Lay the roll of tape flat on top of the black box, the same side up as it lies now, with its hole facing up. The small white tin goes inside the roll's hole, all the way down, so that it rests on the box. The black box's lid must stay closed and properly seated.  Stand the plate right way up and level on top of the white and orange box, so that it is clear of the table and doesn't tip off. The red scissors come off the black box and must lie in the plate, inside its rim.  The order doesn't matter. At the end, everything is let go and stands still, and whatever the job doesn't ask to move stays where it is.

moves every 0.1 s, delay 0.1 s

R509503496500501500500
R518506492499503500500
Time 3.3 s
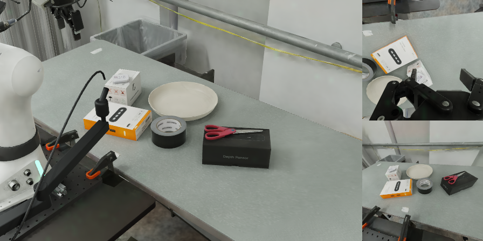C534 R412639569499599515432488573084e374538451

R538513484499506500500
R555518478498509499500
R572523471498510499500
R581527467497511499500
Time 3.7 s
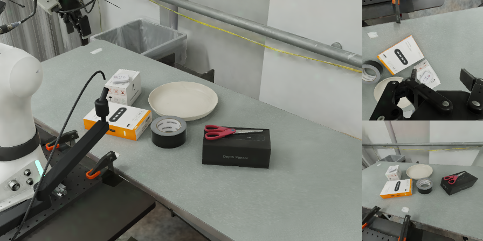C534 R421643565499599514438488578084e375537453

R585529465497512499500
R586530465497512499500
R585530466496512500500
R585530466496511500500
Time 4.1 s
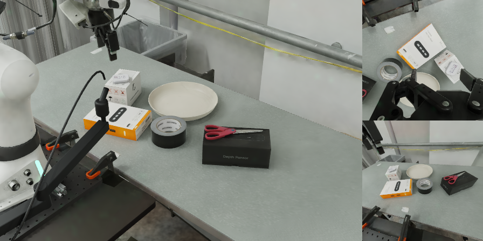C534 R446651554501599512450490586084e379535460

R586529468496511501500
R588529469496511501500
R590530469496511501500
R591531469496512501500
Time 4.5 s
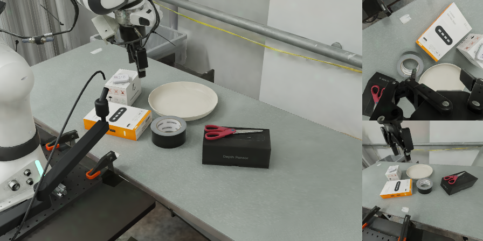C534 R469659543502600509463493593084e390533471

R591531469496512501500
R592532469496511501500
R592532469496511501500
R593532469496511501500
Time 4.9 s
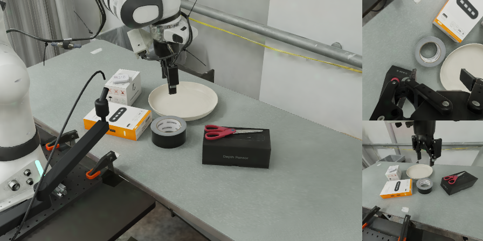C534 R494667532502600506477495597084e408535480

R592532469496511501500
R592532469496511501500
R582529473497509502500
R572526477497508503500
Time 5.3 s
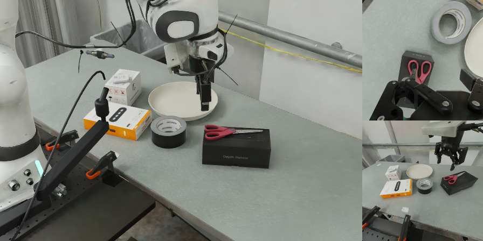C534 R519676522502600502490498600084e426542487

R554519485498506503500
R541513491499504503500
R525507497500502502500
R514502500
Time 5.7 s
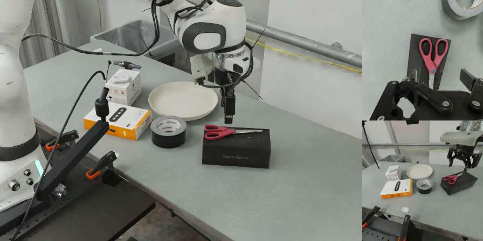C534 R534682516502600499497501600084e438549491

R507499501
R504497501
R503497501
R502498500
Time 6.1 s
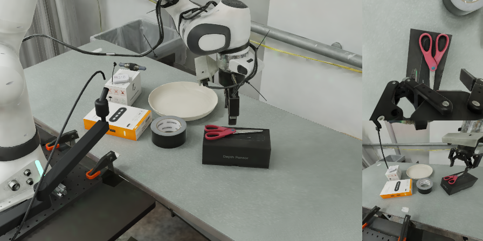C534 R536683516501600499498501600084e440551492

R502499499
hold
hold
hold
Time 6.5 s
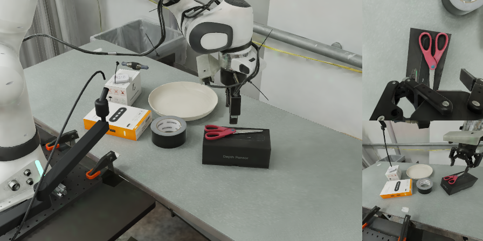C534 R537682516500600500498500600084e440551492

hold
hold
hold
R498507499500500500488
R497514497500499500488
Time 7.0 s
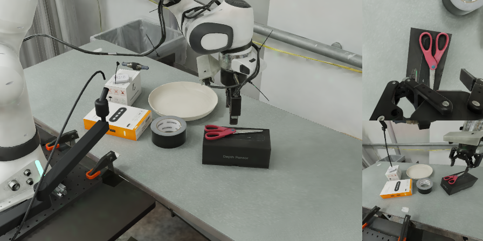C534 R537683516500600500497500600083e441551492

R497525497500499500483
R498534497500499500492
R500533498501499499493
R502529500
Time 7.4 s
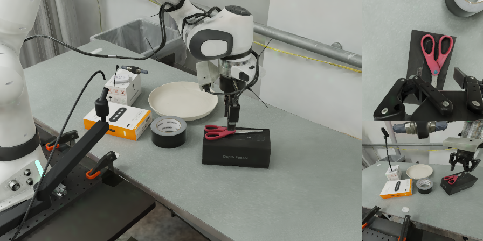C534 R536689515498600499497501600064e443553493

R503518502
R504508503
R504502503501500497500
R504499503501500497500
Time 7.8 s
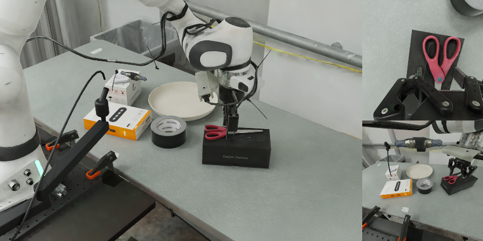C534 R535695515498600499496501600064e446556494

R502499502501500498494
R500500501500500499494
R499500500500500499490
R498501499500500500495
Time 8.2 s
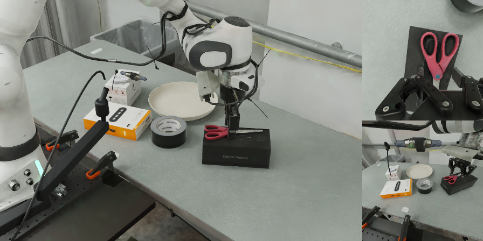C534 R537694515500600500496500600058e446556493

R498501499500500500488
R497501499500500500492
R498500499500500500485
R498500499500500500491
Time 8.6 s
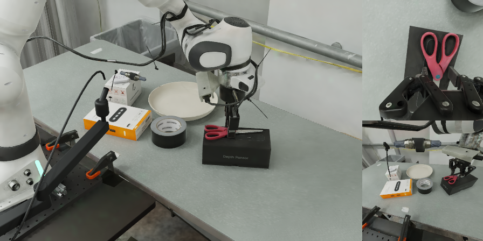C534 R536695515500600500496500600044e446556493

R499499500500500500460
R499498500500500500464
R499499500500500500464
R499499500500500500464
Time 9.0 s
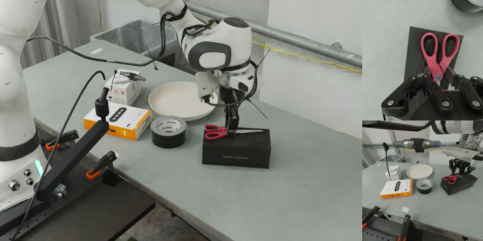C534 R536695515500600500496500600036e446556493

R499489500
R499478500
R499471500
R497468499
R495475497
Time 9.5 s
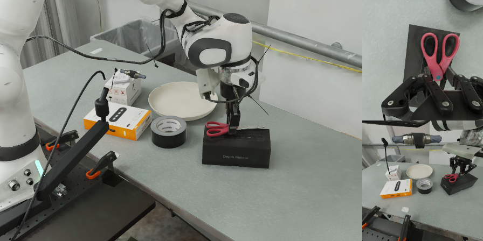C534 R538691516501600501496499600036e445555493

R494484496
R494492495498500502490
R494496495497500502490
R495497495497500502490
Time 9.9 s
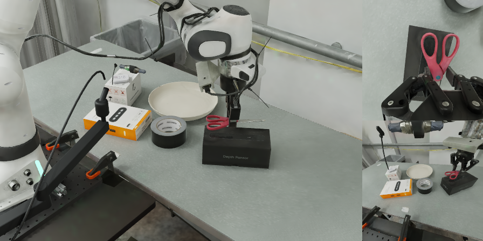C534 R537686516501600502496498600036e442552492

R497497496
R498496498
R499497500
R500498501
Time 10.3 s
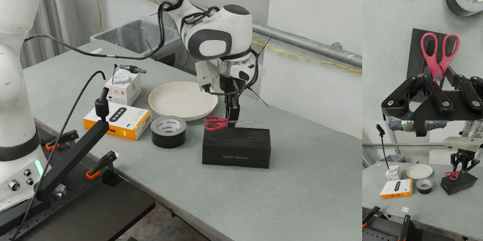C534 R536686515500600500495500600036e442552491

hold
hold
hold
hold
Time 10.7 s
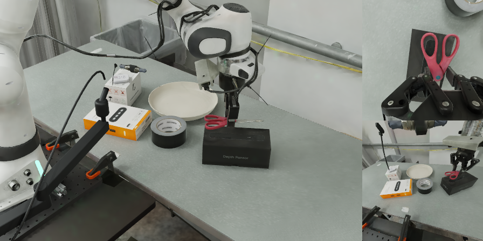C534 R536685515500600500496500600036e441552492

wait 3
R496501509
R491502517
R481503536500497500490
R472503551501496500490
R463504566501494500490
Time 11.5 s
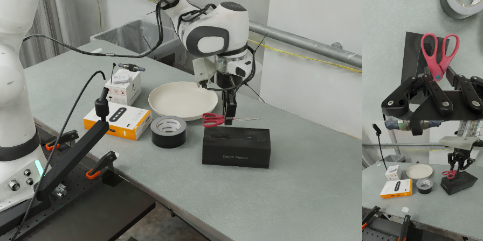C534 R533686521499600499495501600036e440552494

R458504574501492499490
R456505577501491499490
R457506578501490498490
R458509576501490498490
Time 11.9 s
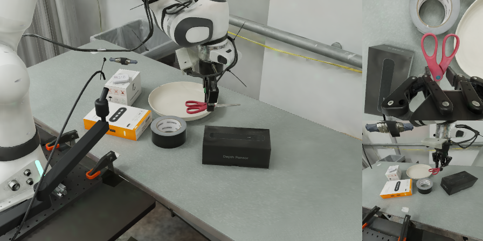C534 R520688543498600499486501599036e437552500

R460512576502491498490
R463518574502492498490
R466524572502492498490
R476532562501494498490
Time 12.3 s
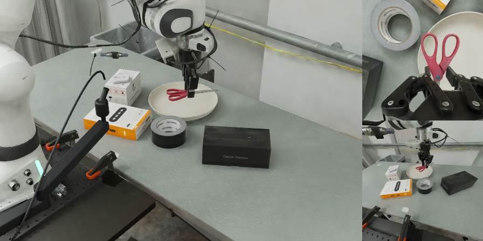C534 R504690566498600499476501597036e433553507

R484538553501495498490
R496540535502497498490
R505540521
R510535511
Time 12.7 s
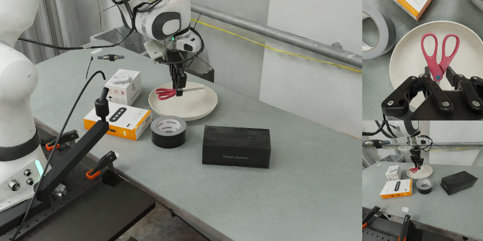C534 R496698579499600498471501596036e433557515

R511529508
R510524508
R509520508
R509518508
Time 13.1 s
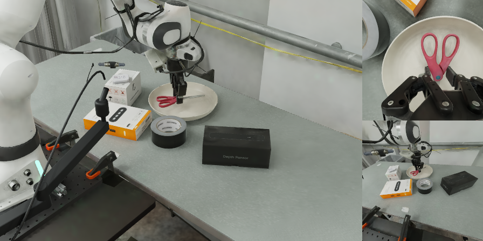C534 R496705580499600498471501596036e435562518

R508517508
R508516507
R508515507
R508512507
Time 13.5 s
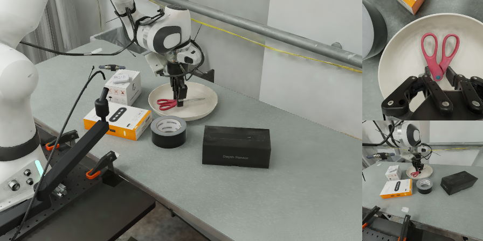C534 R497709580499600498471502596036e436564519

R508509507
R507507507
R507507507
R506506506
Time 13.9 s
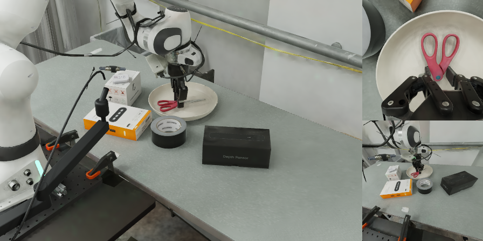C534 R497710580500600499471501596036e437565519

R503505504
R501503503
R500501502
hold
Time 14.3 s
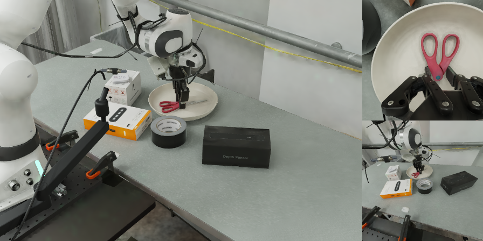C534 R499712581500600500472500596036e438566520

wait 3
R499499499
R499499499
R499499499
R499499499
R499499499
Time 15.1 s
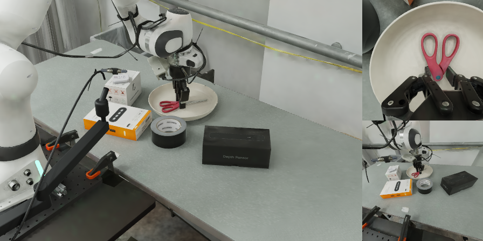C534 R499711582500600500471500596036e438567520

R499499499499501501514
R499498499499501501512
R499497499499501501525
R499497499499501501519
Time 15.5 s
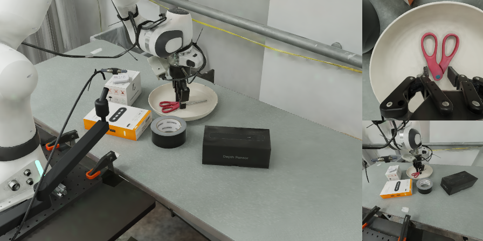C534 R499711582500600500471500596046e438567520

R499486498499501501510
R498477498
R490457499
R481440500499502501500
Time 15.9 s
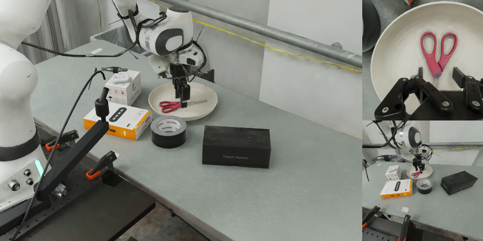C534 R499709583500600501471500596060e437565519

R457433503499504501507
R435432505499506501507
R415443506499507501513
R404454506498508500507
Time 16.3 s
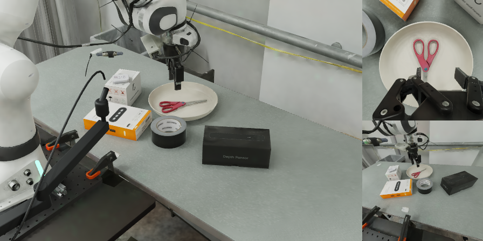C534 R491691587500600501472499596068e429555514

R402467503498508500512
R404475501498508500506
R417483499498507500508
R429487497498506499500
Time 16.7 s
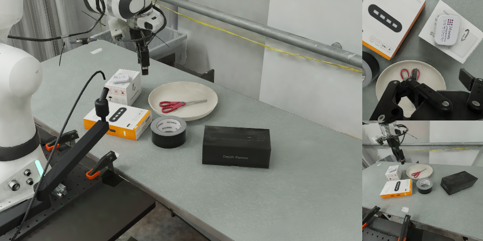C534 R462682592499600501478498597081e416546509

R450491495498505499500
R464494494499505498500
R481496493499504498500
R491497493499503498500
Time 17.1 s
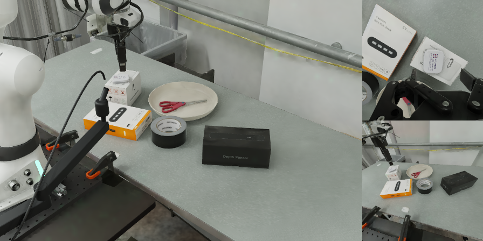C534 R446679593499600500480499598084e409543506

R497498494500503499500
R499498495
R499498495
R499498495
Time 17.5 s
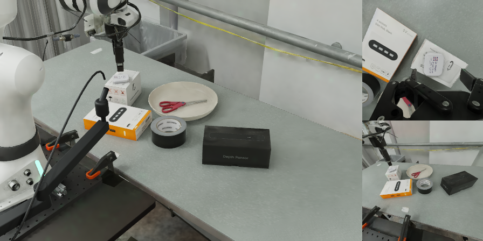C534 R445679593499600500481500598084e409542506

R499498496
R500498497
hold
hold
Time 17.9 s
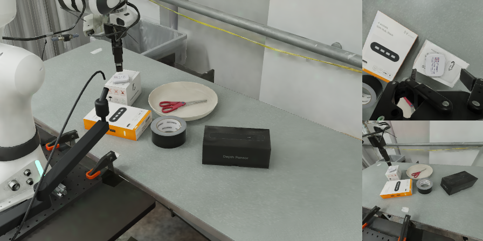C534 R444679592499600500483500599084e408542505

hold
hold
hold
hold
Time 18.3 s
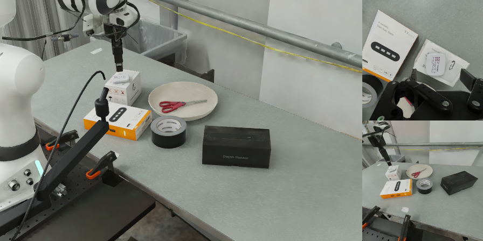C534 R445679591500600500483500599084e408541504

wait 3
R500509502
R500517503500501500500
R500529503499502500494
R501538503499502500494
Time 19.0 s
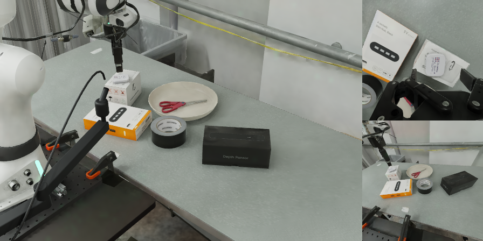C534 R444680592500600501484499599083e408542505

R501533503
R501528503
R501523504
R502515505
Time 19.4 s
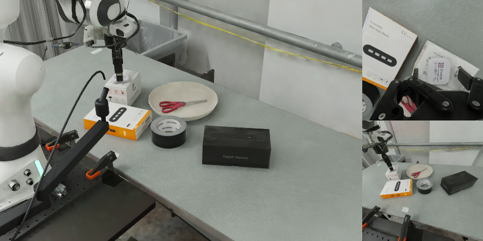C534 R444688591500600500485500599078e410545510

R502510505
R502506505
R502504505
R502504505500501500494
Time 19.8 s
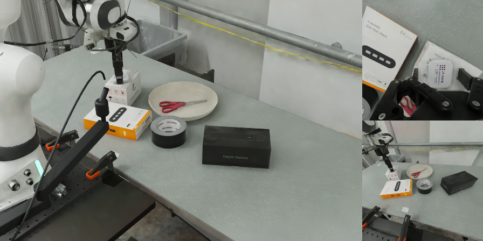C534 R444691591500600500485500599078e411546512

R502504504500501500494
R502503503500500500490
R501503502500500500495
R501501501500500500488
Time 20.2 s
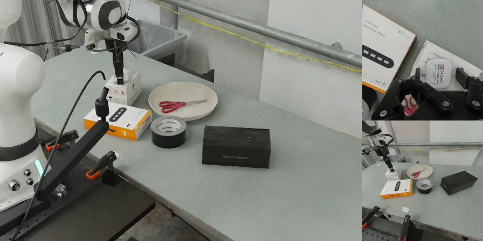C534 R445691592500600500486500599069e412546512

R500500500500500500493
R500499500500500500484
R500499499500500500491
R500499499500500500460
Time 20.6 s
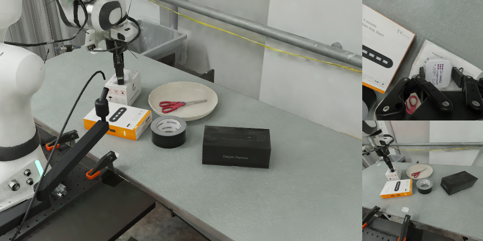C534 R445692593500600500486500599054e412547513

R499499499500500500460
R499499499500500500460
R499499499500500500460
R499489499
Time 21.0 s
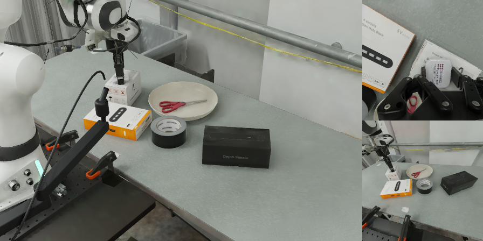C534 R445692593500600500486500599051e412547513

R499479499
R499472499
R499467497
R498473495
R497481494
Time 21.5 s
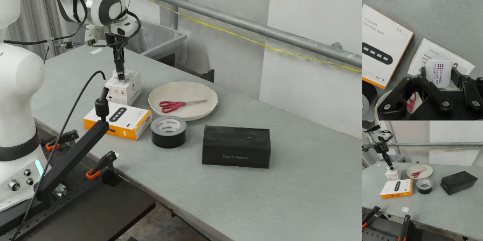C534 R445687594501600501486499599051e411545510

R496489494
R496494493
R496496494
R497497496
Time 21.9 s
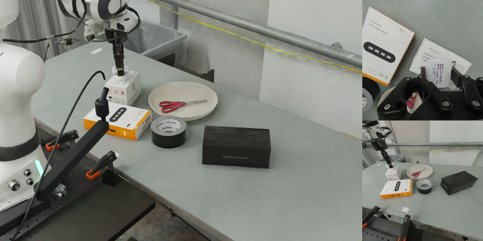C534 R445683593501600500486500599051e410544508

R498498498
R498499499
hold
hold
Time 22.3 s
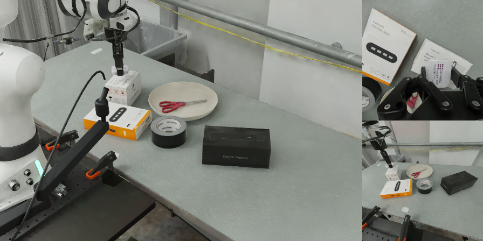C534 R445683592500600500486500599051e409543508

hold
hold
hold
hold
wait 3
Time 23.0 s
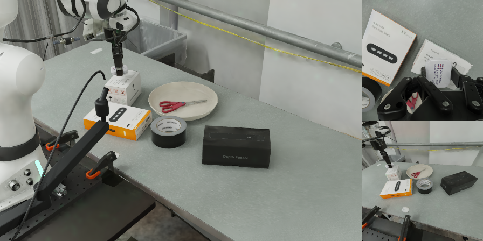C534 R445683592500600500486500599051e409543507

R508500494
R516499487500501500490
R532498473500502500490
R546496461500503500490
R560495449500505500490
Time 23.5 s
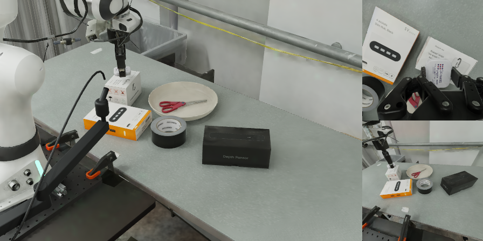C534 R449683589500600499488500599051e410543506

R567494442501506500490
R569494439501508500490
R568495439501508500490
R567496440501509499490
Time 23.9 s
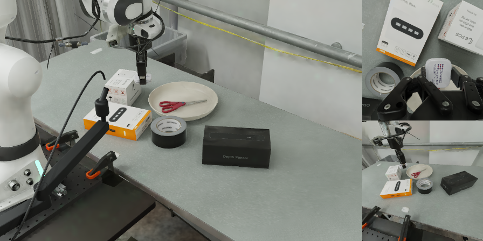C534 R470681572499600499496500600051e414541500

R567497441500509499490
R567498441500510499490
R568499442500510500490
R571500444500510500490
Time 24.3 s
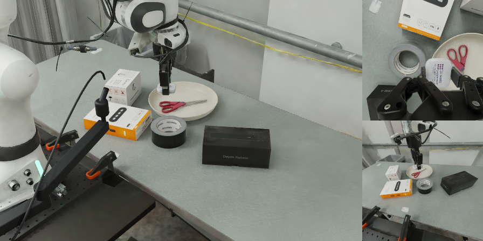C534 R490680552500600500508500600051e418541495

R573503445500509500490
R575508445499509500490
R577512445499509501490
R577517446498508501490
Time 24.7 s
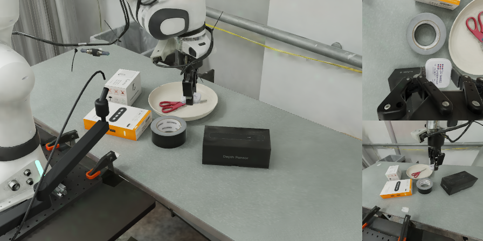C534 R510678534501600501520498598051e424542493

R578520446498507501490
R570525453498505501490
R563529459498504501490
R548531472498502501490
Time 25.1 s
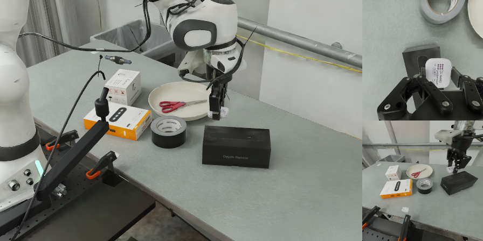C534 R529681518501600501529498596051e434547493

R536531482498501501490
R524528492
R517525497
R513521499
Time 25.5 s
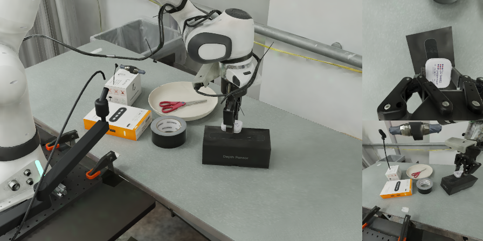C534 R537688512500600500531500595051e442553494

R512519499
R511516499
R511515499
R512513499
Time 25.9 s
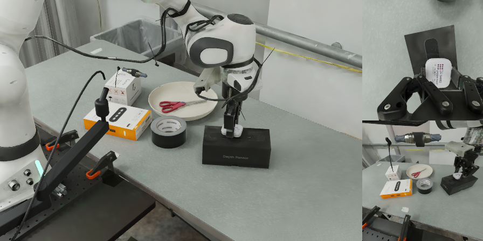C534 R537692512499600500531500595051e444555495

R512511499
R512510498
R512509498
R512509498
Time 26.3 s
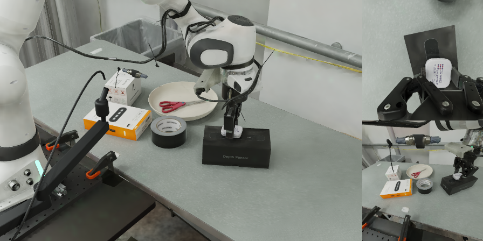C534 R537692512498600500531501595051e445556496

R512509498
R510508499
R507506499
R504503500
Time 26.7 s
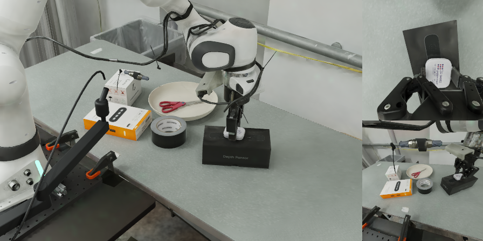C534 R540694511500600500530500595051e446557496

R502500501
hold
R499498500
R498498500
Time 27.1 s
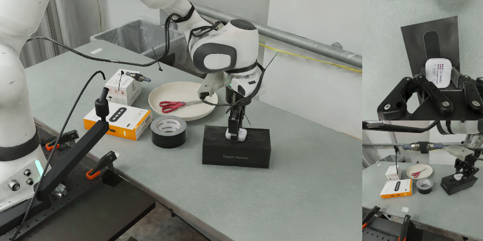C534 R541695511500600500530500595051e447558496

R498499499
R498499499
R498499499
R498499500
R498499500
R498499500
R498498500501500500514
R498498500501500500511
R498497500500500500521
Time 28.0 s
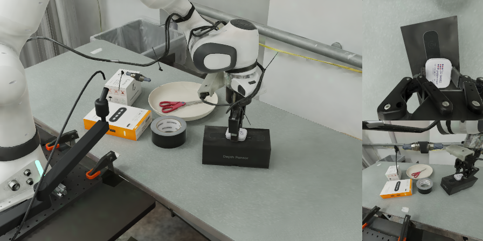C534 R541695511500600500530500595054e447558496

R498496500500500500516
R497487500500501500508
R496478500
R480475511500510501500
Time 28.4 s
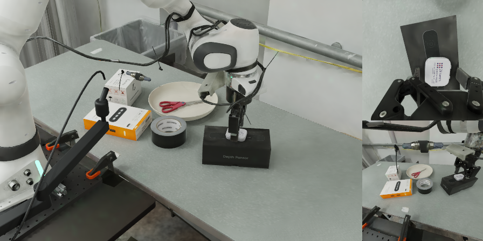C534 R541694512501600500530499595072e446558496

R463475521500518502500
R447483530499528502493
R438490535498534502493
R437497535498538501489
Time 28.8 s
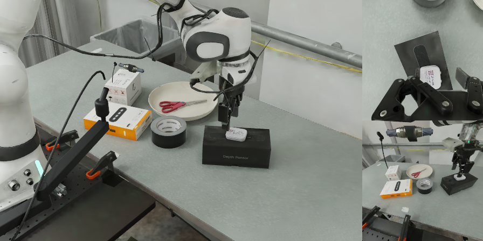C534 R534688518500600502546499589068e440553496

R441501532498539500495
R445503529499539499490
R447504528499539499495
R450504526499535499491
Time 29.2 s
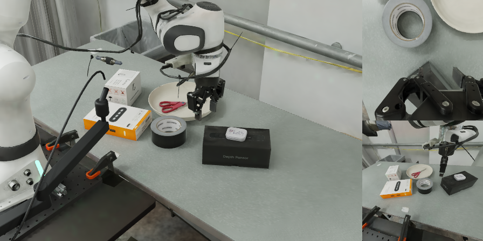C534 R517689530499600500575501566057e432548500

R453503525499531499495
R463502519500524498500
R473500514500517498500
R484499506500511498500
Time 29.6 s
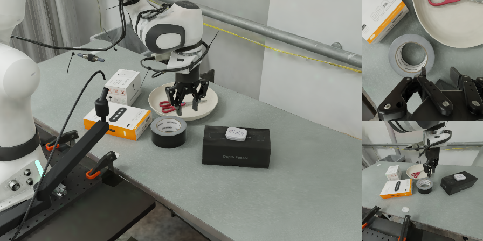C534 R503691539499600500590501543050e426546503

R493497500500507499500
R498496498500505499500
R500496497500504499500
R500496498500504499500
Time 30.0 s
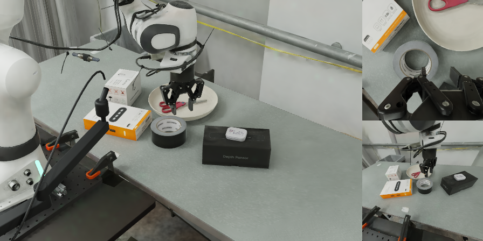C534 R501692540499600500592501539050e424546503

R499497499500503499500
R498497500
R498498501
hold
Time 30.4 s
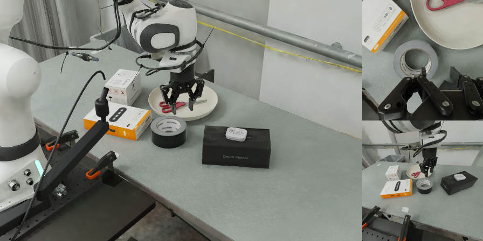C534 R500691540500600500593500536050e424545502

hold
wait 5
R501512500
R501523500
R501537500
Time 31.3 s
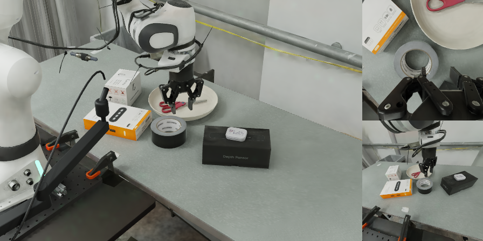C534 R500691540500600500594500535050e424546503

R502550501
R503544500
R505540500
R507535502
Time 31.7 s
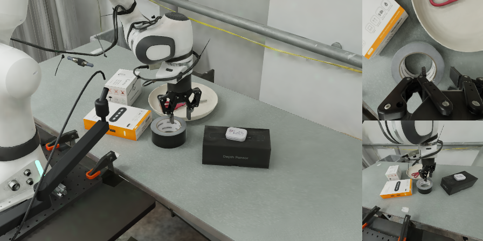C534 R499701539501600500594499535050e427549507

R508524504
R508517505
R507511505501498501494
R507508505501498501494
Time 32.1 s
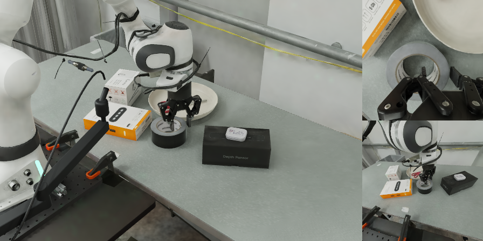C534 R499707539501600499594500535049e430553510

R506507504501499501486
R505507504501499501491
R504507503501499501479
R503506502500499501487
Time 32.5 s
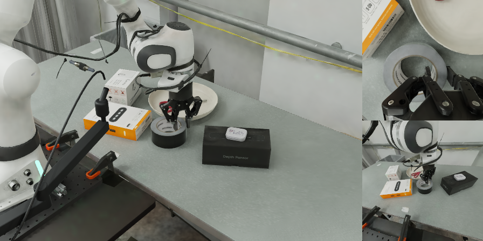C534 R500707539501600500594499535033e431554511

R502504501500499501468
R500501500500500500478
R499501500500500500478
R499501500500500500478
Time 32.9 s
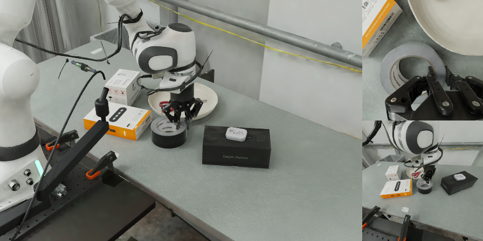C534 R501708540500600500593500536022e432554511

R499492500
R499483500
R499466500
R499449500
R497436499
R494430499
R490438498
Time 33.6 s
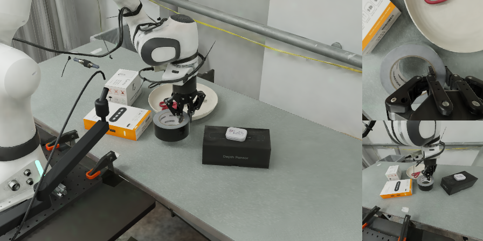C534 R503699541501600500593499537022e429551508

R488450496
R486467494
R485480492
R486487492
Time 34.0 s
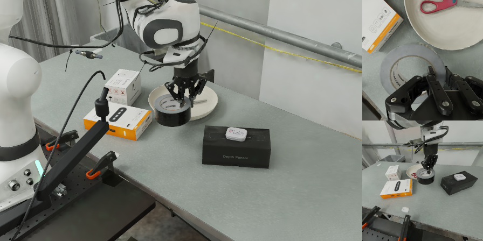C534 R504688542501600502593498537022e423545502

R487489492
R489489493
R490488494
R491488496
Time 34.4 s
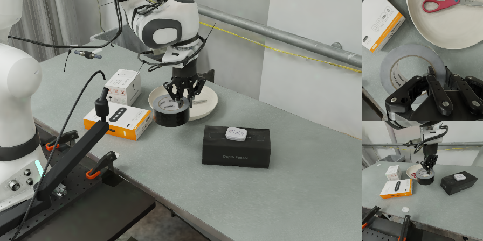C534 R503688541501600500593499537022e423545501

R492490498
R495493499
R498497499
hold
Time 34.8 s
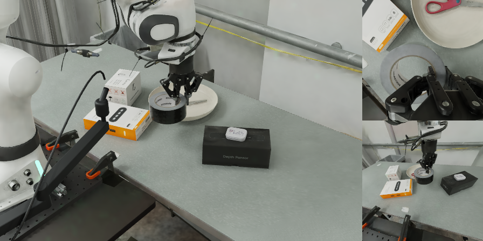C534 R500684540500600500593500536022e420543499

R502502500
R502503501
R503503501
R503502501
R503502501
R503502501
R503502501
R503502501
R503502501
R503501501
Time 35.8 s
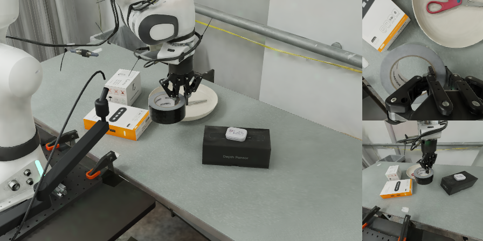C534 R500684539500600500593500536022e420542498

R502501501
hold
hold
hold
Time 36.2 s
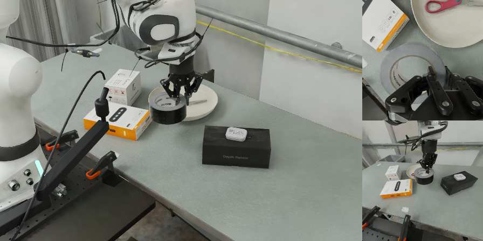C534 R501685540500600500593500536022e421543499

hold
R507498497
R514496494500498500490
R528492488500497500490
R539489481500495501490
R553485474500493501490
R564483470500492501490
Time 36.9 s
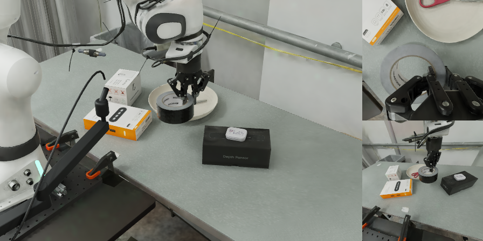C534 R508682537501600500593499538022e423544499

R572482467500491502490
R577483468500490502490
R574486472501490502490
R569490476501491502490
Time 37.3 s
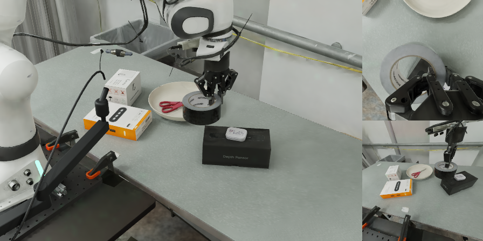C534 R529675526502600499589499545022e430547498

R558496483501492502490
R549500488501493502490
R536504495502495502490
R527507499502496502490
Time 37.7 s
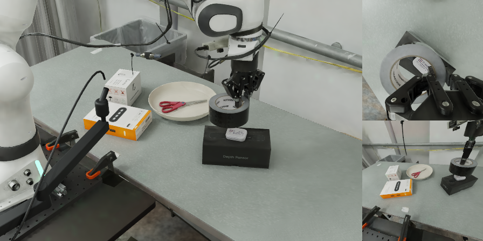C534 R546672518502600498586500551022e439553499

R516507502502497502490
R508505504502498502490
R504503505503498502490
R501501506503498502490
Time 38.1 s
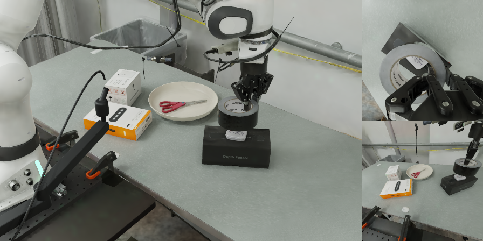C534 R551674517501600497585500553022e443557500

R501500505503499501490
R500500504503499501490
R500500503
hold
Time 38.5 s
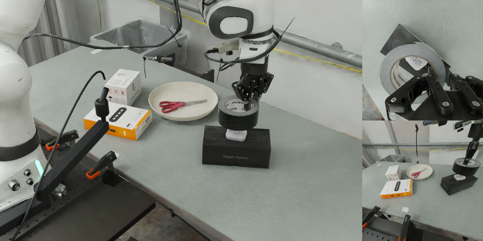C534 R551674518501600499584500554022e443557500

hold
hold
hold
hold
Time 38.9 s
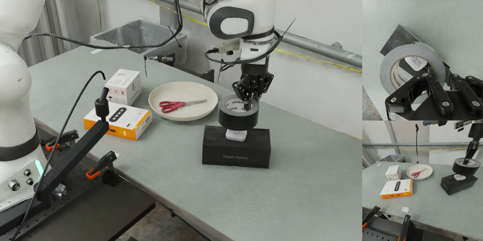C534 R551674518500600500584500554022e444557500

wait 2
R501506500
R501513501501500501490
R501521501
R502525500
R503521499
R505519500
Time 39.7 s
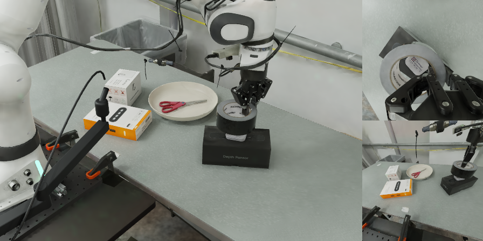C534 R550679518497600501584502554022e446559501

R506515500
R506514501
R506509500
R506508500
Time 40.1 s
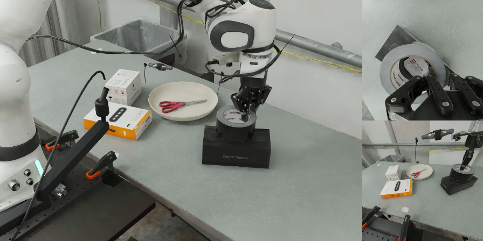C534 R550684518497600501584502554022e448561501

R505508500
R505509500
R505508500
R505508500
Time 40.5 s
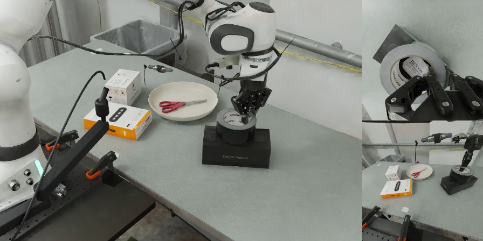C534 R550686518497600501584502554022e448563502

R505508500
R505506500
R505504499
R505502499
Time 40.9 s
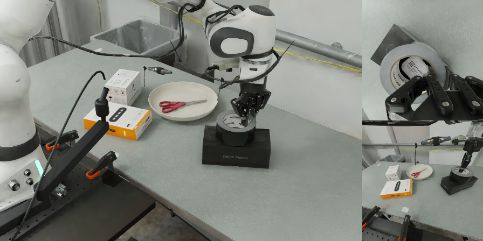C534 R550688518497600501584502554022e449563502

R505501499
R505500500
R504501500
R503501500
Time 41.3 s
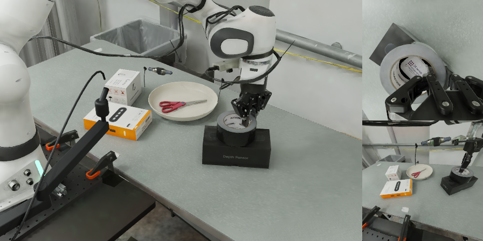C534 R551688518498600501584502554022e449564502

hold
hold
hold
R498500499
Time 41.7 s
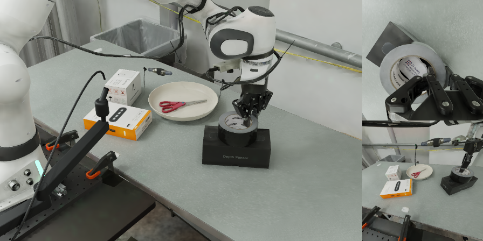C534 R552689518499600501584500554022e449564502

R498500499
R498500499
R498499500
R498499500
R498499500
R499498500
R499498500500500500514
R499498500500500500514
R499497500500500500528
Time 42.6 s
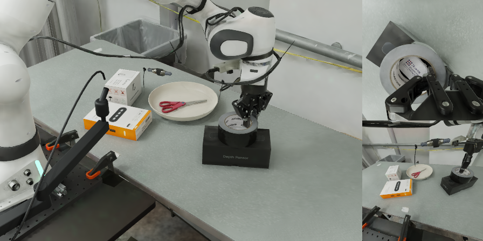C534 R552689518499600501584500554026e449564502

R498496500500500500522
R498488500500500500513
R497480499
R495462500500496500500
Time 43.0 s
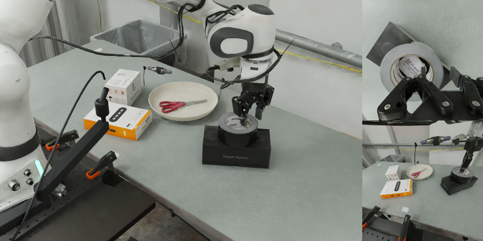C534 R552687519500600502584499554051e448562502

R492447500500493500500
R481452510501482498500
R471462520502473496500
R462484527504466495500
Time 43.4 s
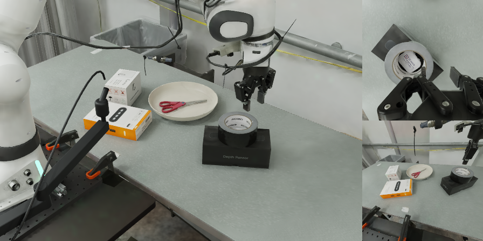C534 R553673522504600506578494562051e444557499

R461500530505464493500
R463512527507463493495
R467516525508463494495
R471517522510463495494
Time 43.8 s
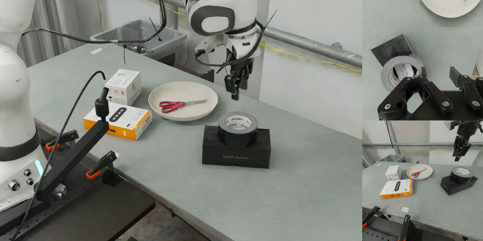C534 R543671532507599515549484586048e437550496

R475517521511463495500
R477518521511463497500
R478519521511463497500
R479522522511463499500
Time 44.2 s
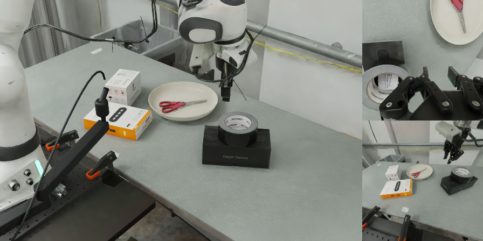C534 R534676540503596528512472595044e437549493

R479526524512463501500
R479532525512464503494
R482537526512464505494
R487539524510468505494
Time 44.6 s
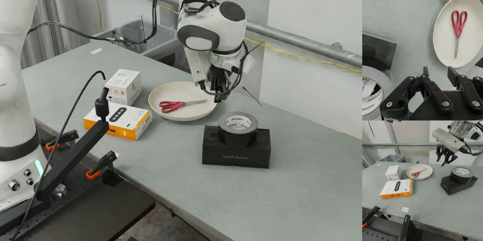C534 R526681546491592538476461589040e441551491

R492541522509471506500
R497538517507478505500
R501535512505484505500
R504526507503490504500
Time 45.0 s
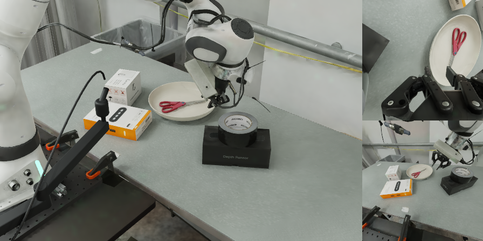C534 R521690552477588541454453575036e448558491

R505517503501494503500
R505511501500497503500
R504507500500498503500
R503507499499498503500
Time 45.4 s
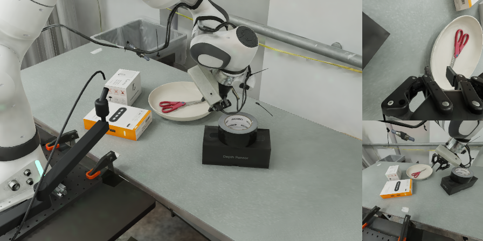C534 R521694553474587542450451572036e452562492

R503508499499498502500
R503509498
R502507499
R501505500
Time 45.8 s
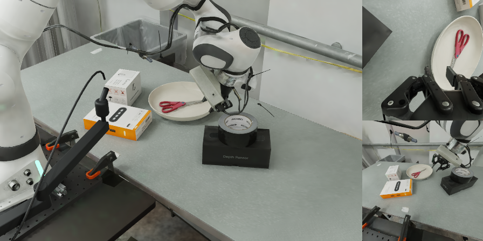C534 R522695553472587541450450571036e453563492

R500501500
hold
R499498500
R499498500
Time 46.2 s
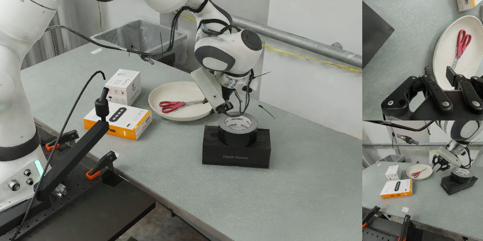C534 R522696553471587541450450571036e454564492

R499498500
R499498500
R499498500
R499498500
R499498499
R499498499
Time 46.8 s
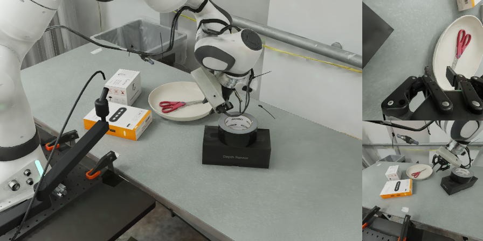C534 R522696553471587541450450571036e454564492

R496507503
R492515507
R488528513
R487540517
R489543517
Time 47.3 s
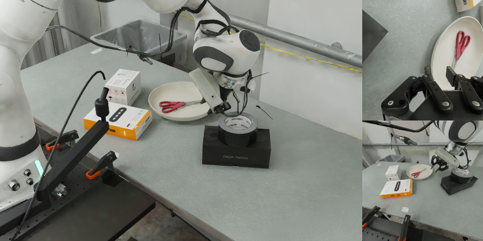C534 R520698555470586540450450570036e455565493

R492540516
R497528511
R502517507501502499500
R506509505502503498500
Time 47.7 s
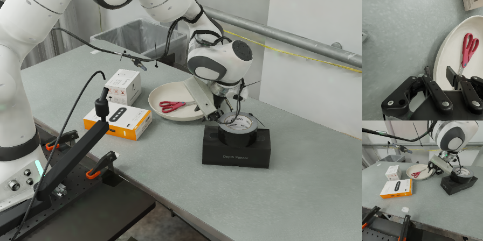C534 R516708559469587539449450571036e457569496

R507506504502503498500
R507506504502503498490
R506506504502502498490
R505506503501501499483
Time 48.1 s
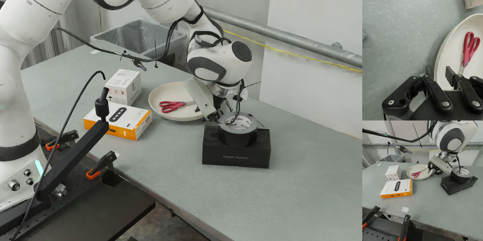C534 R516708559470587540450450571030e457570496

R503506503501500499491
R502504502501500499480
R501502502501499499487
R500501501500499499486
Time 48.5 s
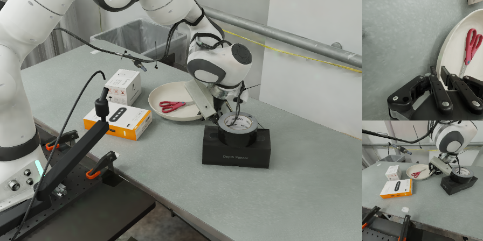C534 R517709560471587541451450572010e458571496

hold
hold
hold
R500490499
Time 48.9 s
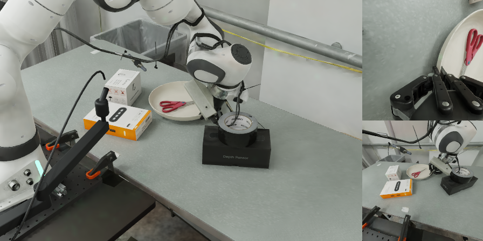C534 R517709560472587541450450571004e458571496

R500481499
R499466498
R499452498
R497450497
R493453494
R489467492498501503496
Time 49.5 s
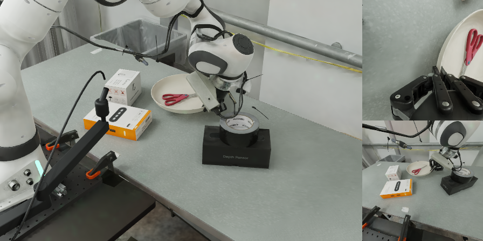C534 R520701562474587542449450570004e455567496

R487480491498501504496
R486488491497500504496
R487491491497500504496
R488491492497500504496
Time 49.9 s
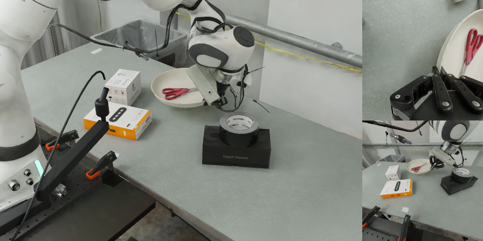C534 R520697562474587542449450570004e453564495

R489491492498501503496
R491491493498500502496
R493492494
R496494496
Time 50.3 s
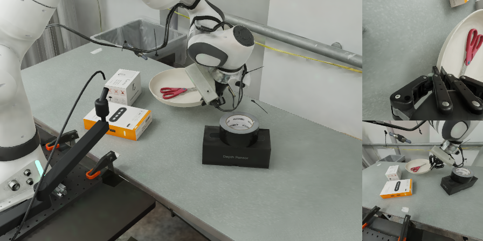C534 R518695560472587541450450571004e452563495

R498497498
hold
R501502500
R502503500
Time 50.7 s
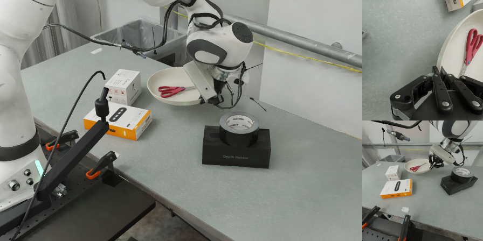C534 R517694560471587540450450571004e451562494

R502502501
R503502501
R502502501
R502502501
R502502501
R502502502
R502502502
R497501496
R492500490
R484499477500499500496
R477496466500497499496
R470492451501496499496
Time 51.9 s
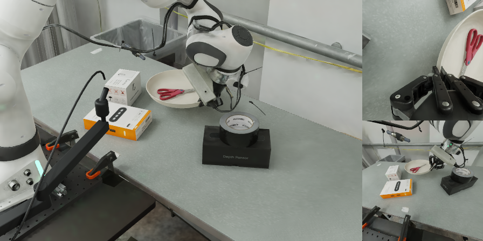C534 R515695556470587540451450571004e451561493

R466488440501495498496
R462486433501495498496
R458485430501494498496
R449486436500494498496
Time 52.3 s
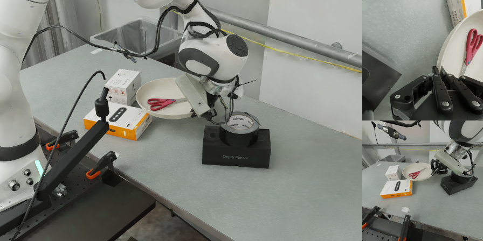C534 R508695540468586539448450569004e447556487

R441486443500493498496
R430488461500493498496
R424490475500493497496
R429492490500495497496
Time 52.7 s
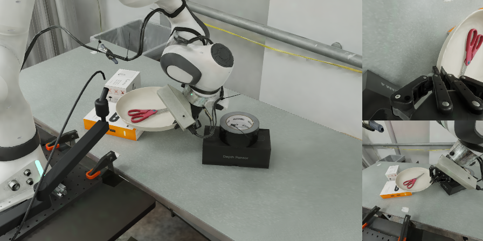C534 R493694524465586537444449565004e439548482

R436494501501497496496
R450496506501499496496
R462498507501500495496
R477501505501500495496
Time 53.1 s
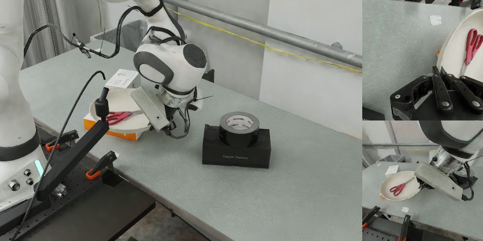C534 R475695523463586535441449563004e431543482

R488504502501501496496
R495505500501501496496
R499507500501501497496
R500507501501501497496
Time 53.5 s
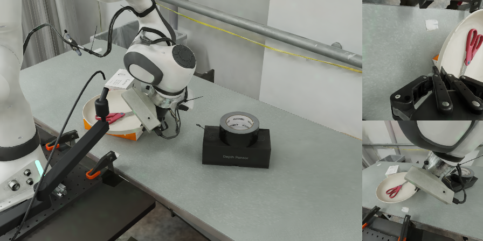C534 R471696524464586535440450563004e429542483

R500508501
R500507501
R500505502
R501503502
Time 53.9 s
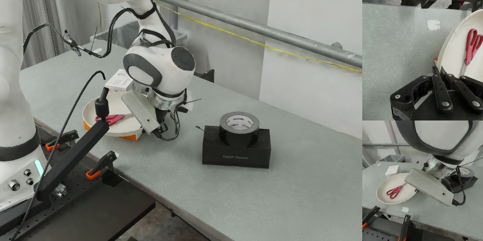C534 R470698524464587535440450563004e430543483

R501502502
R501502502
R501502502
R500502502
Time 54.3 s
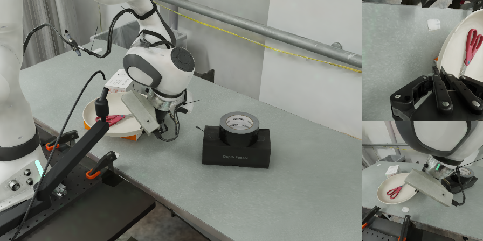C534 R471698524465587536440450563004e430543483

R499501501
hold
hold
hold
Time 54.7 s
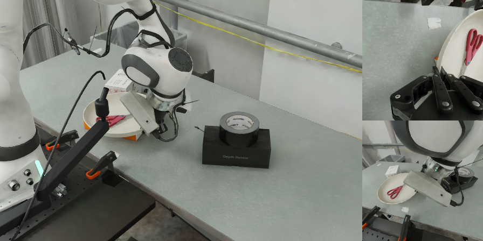C534 R470698525466587536440451563004e430543483

hold
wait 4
R501499499500500500515
R501498499500500500515
R501498499500500500529
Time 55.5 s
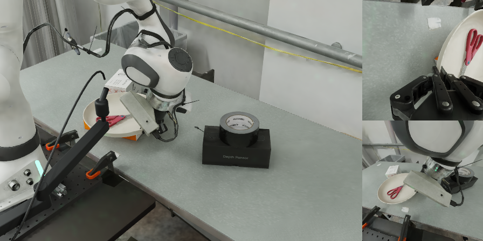C534 R470698524466587536440451563010e430543483

R500497500500500500520
R502491498500500500513
R504486495
R506476491
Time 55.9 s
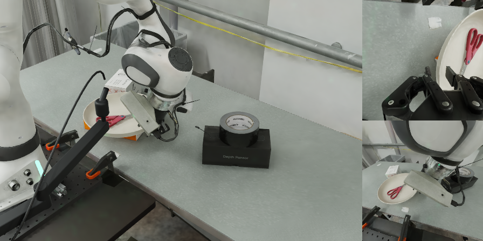C534 R471698524467587536440451563035e429542483

R507468488
R510458483499499502510
R513451479498499502510
R516447477498500502536
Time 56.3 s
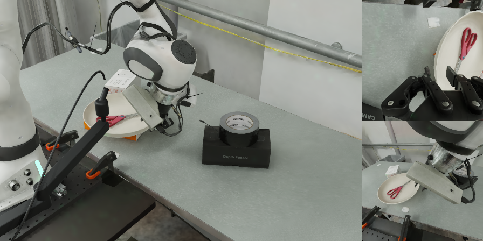C534 R475690521468587537439451562041e424540481

R516446475498500502527
R512456478498501502538
R509466481497501503529
R503480487497500503520
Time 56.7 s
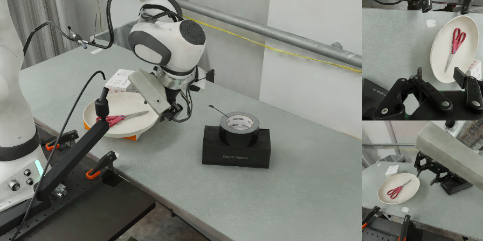C534 R480675516469587538438451561069e415536477

R500491491497500503511
R498497493497500504500
R498500493497500504500
R498500493497500504500
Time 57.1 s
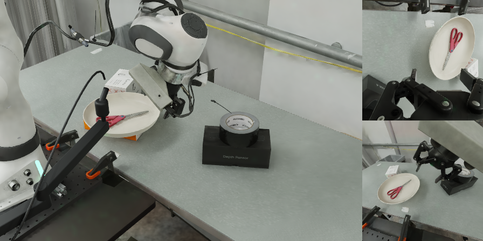C534 R481671515469587539438451561084e412535476

R499500493496500503500
R500500495497500503500
R501500497
hold
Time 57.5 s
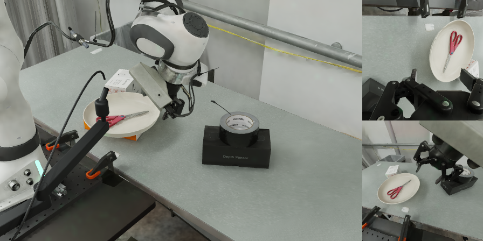C534 R480671513467587536439451562084e412535476

R501502501
R501503502
R500502502
hold
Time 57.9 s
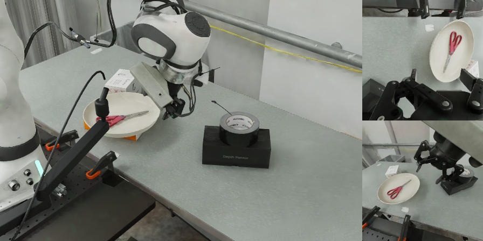C534 R480671513466587536440451563084e413536476

hold
hold
hold
hold
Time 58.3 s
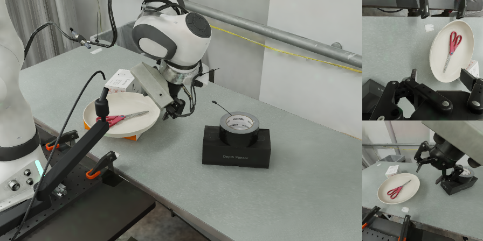C534 R481672514466587536440451563084e413536476

hold
hold
hold
hold
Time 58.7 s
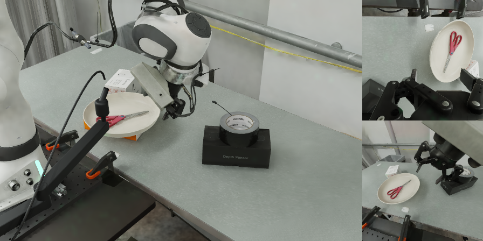C534 R481671514466587536440451563084e413536476

hold
hold
hold
hold
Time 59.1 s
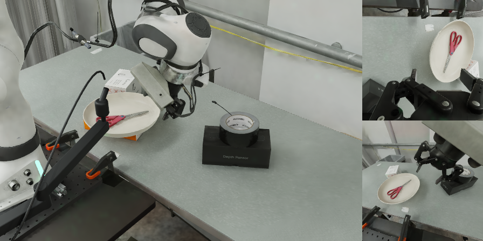C534 R481671514466587536440451563084e413536476

hold
hold
hold
hold
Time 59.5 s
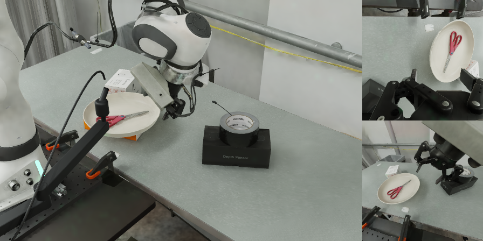C534 R481671514466587536440451563084e413536476

done
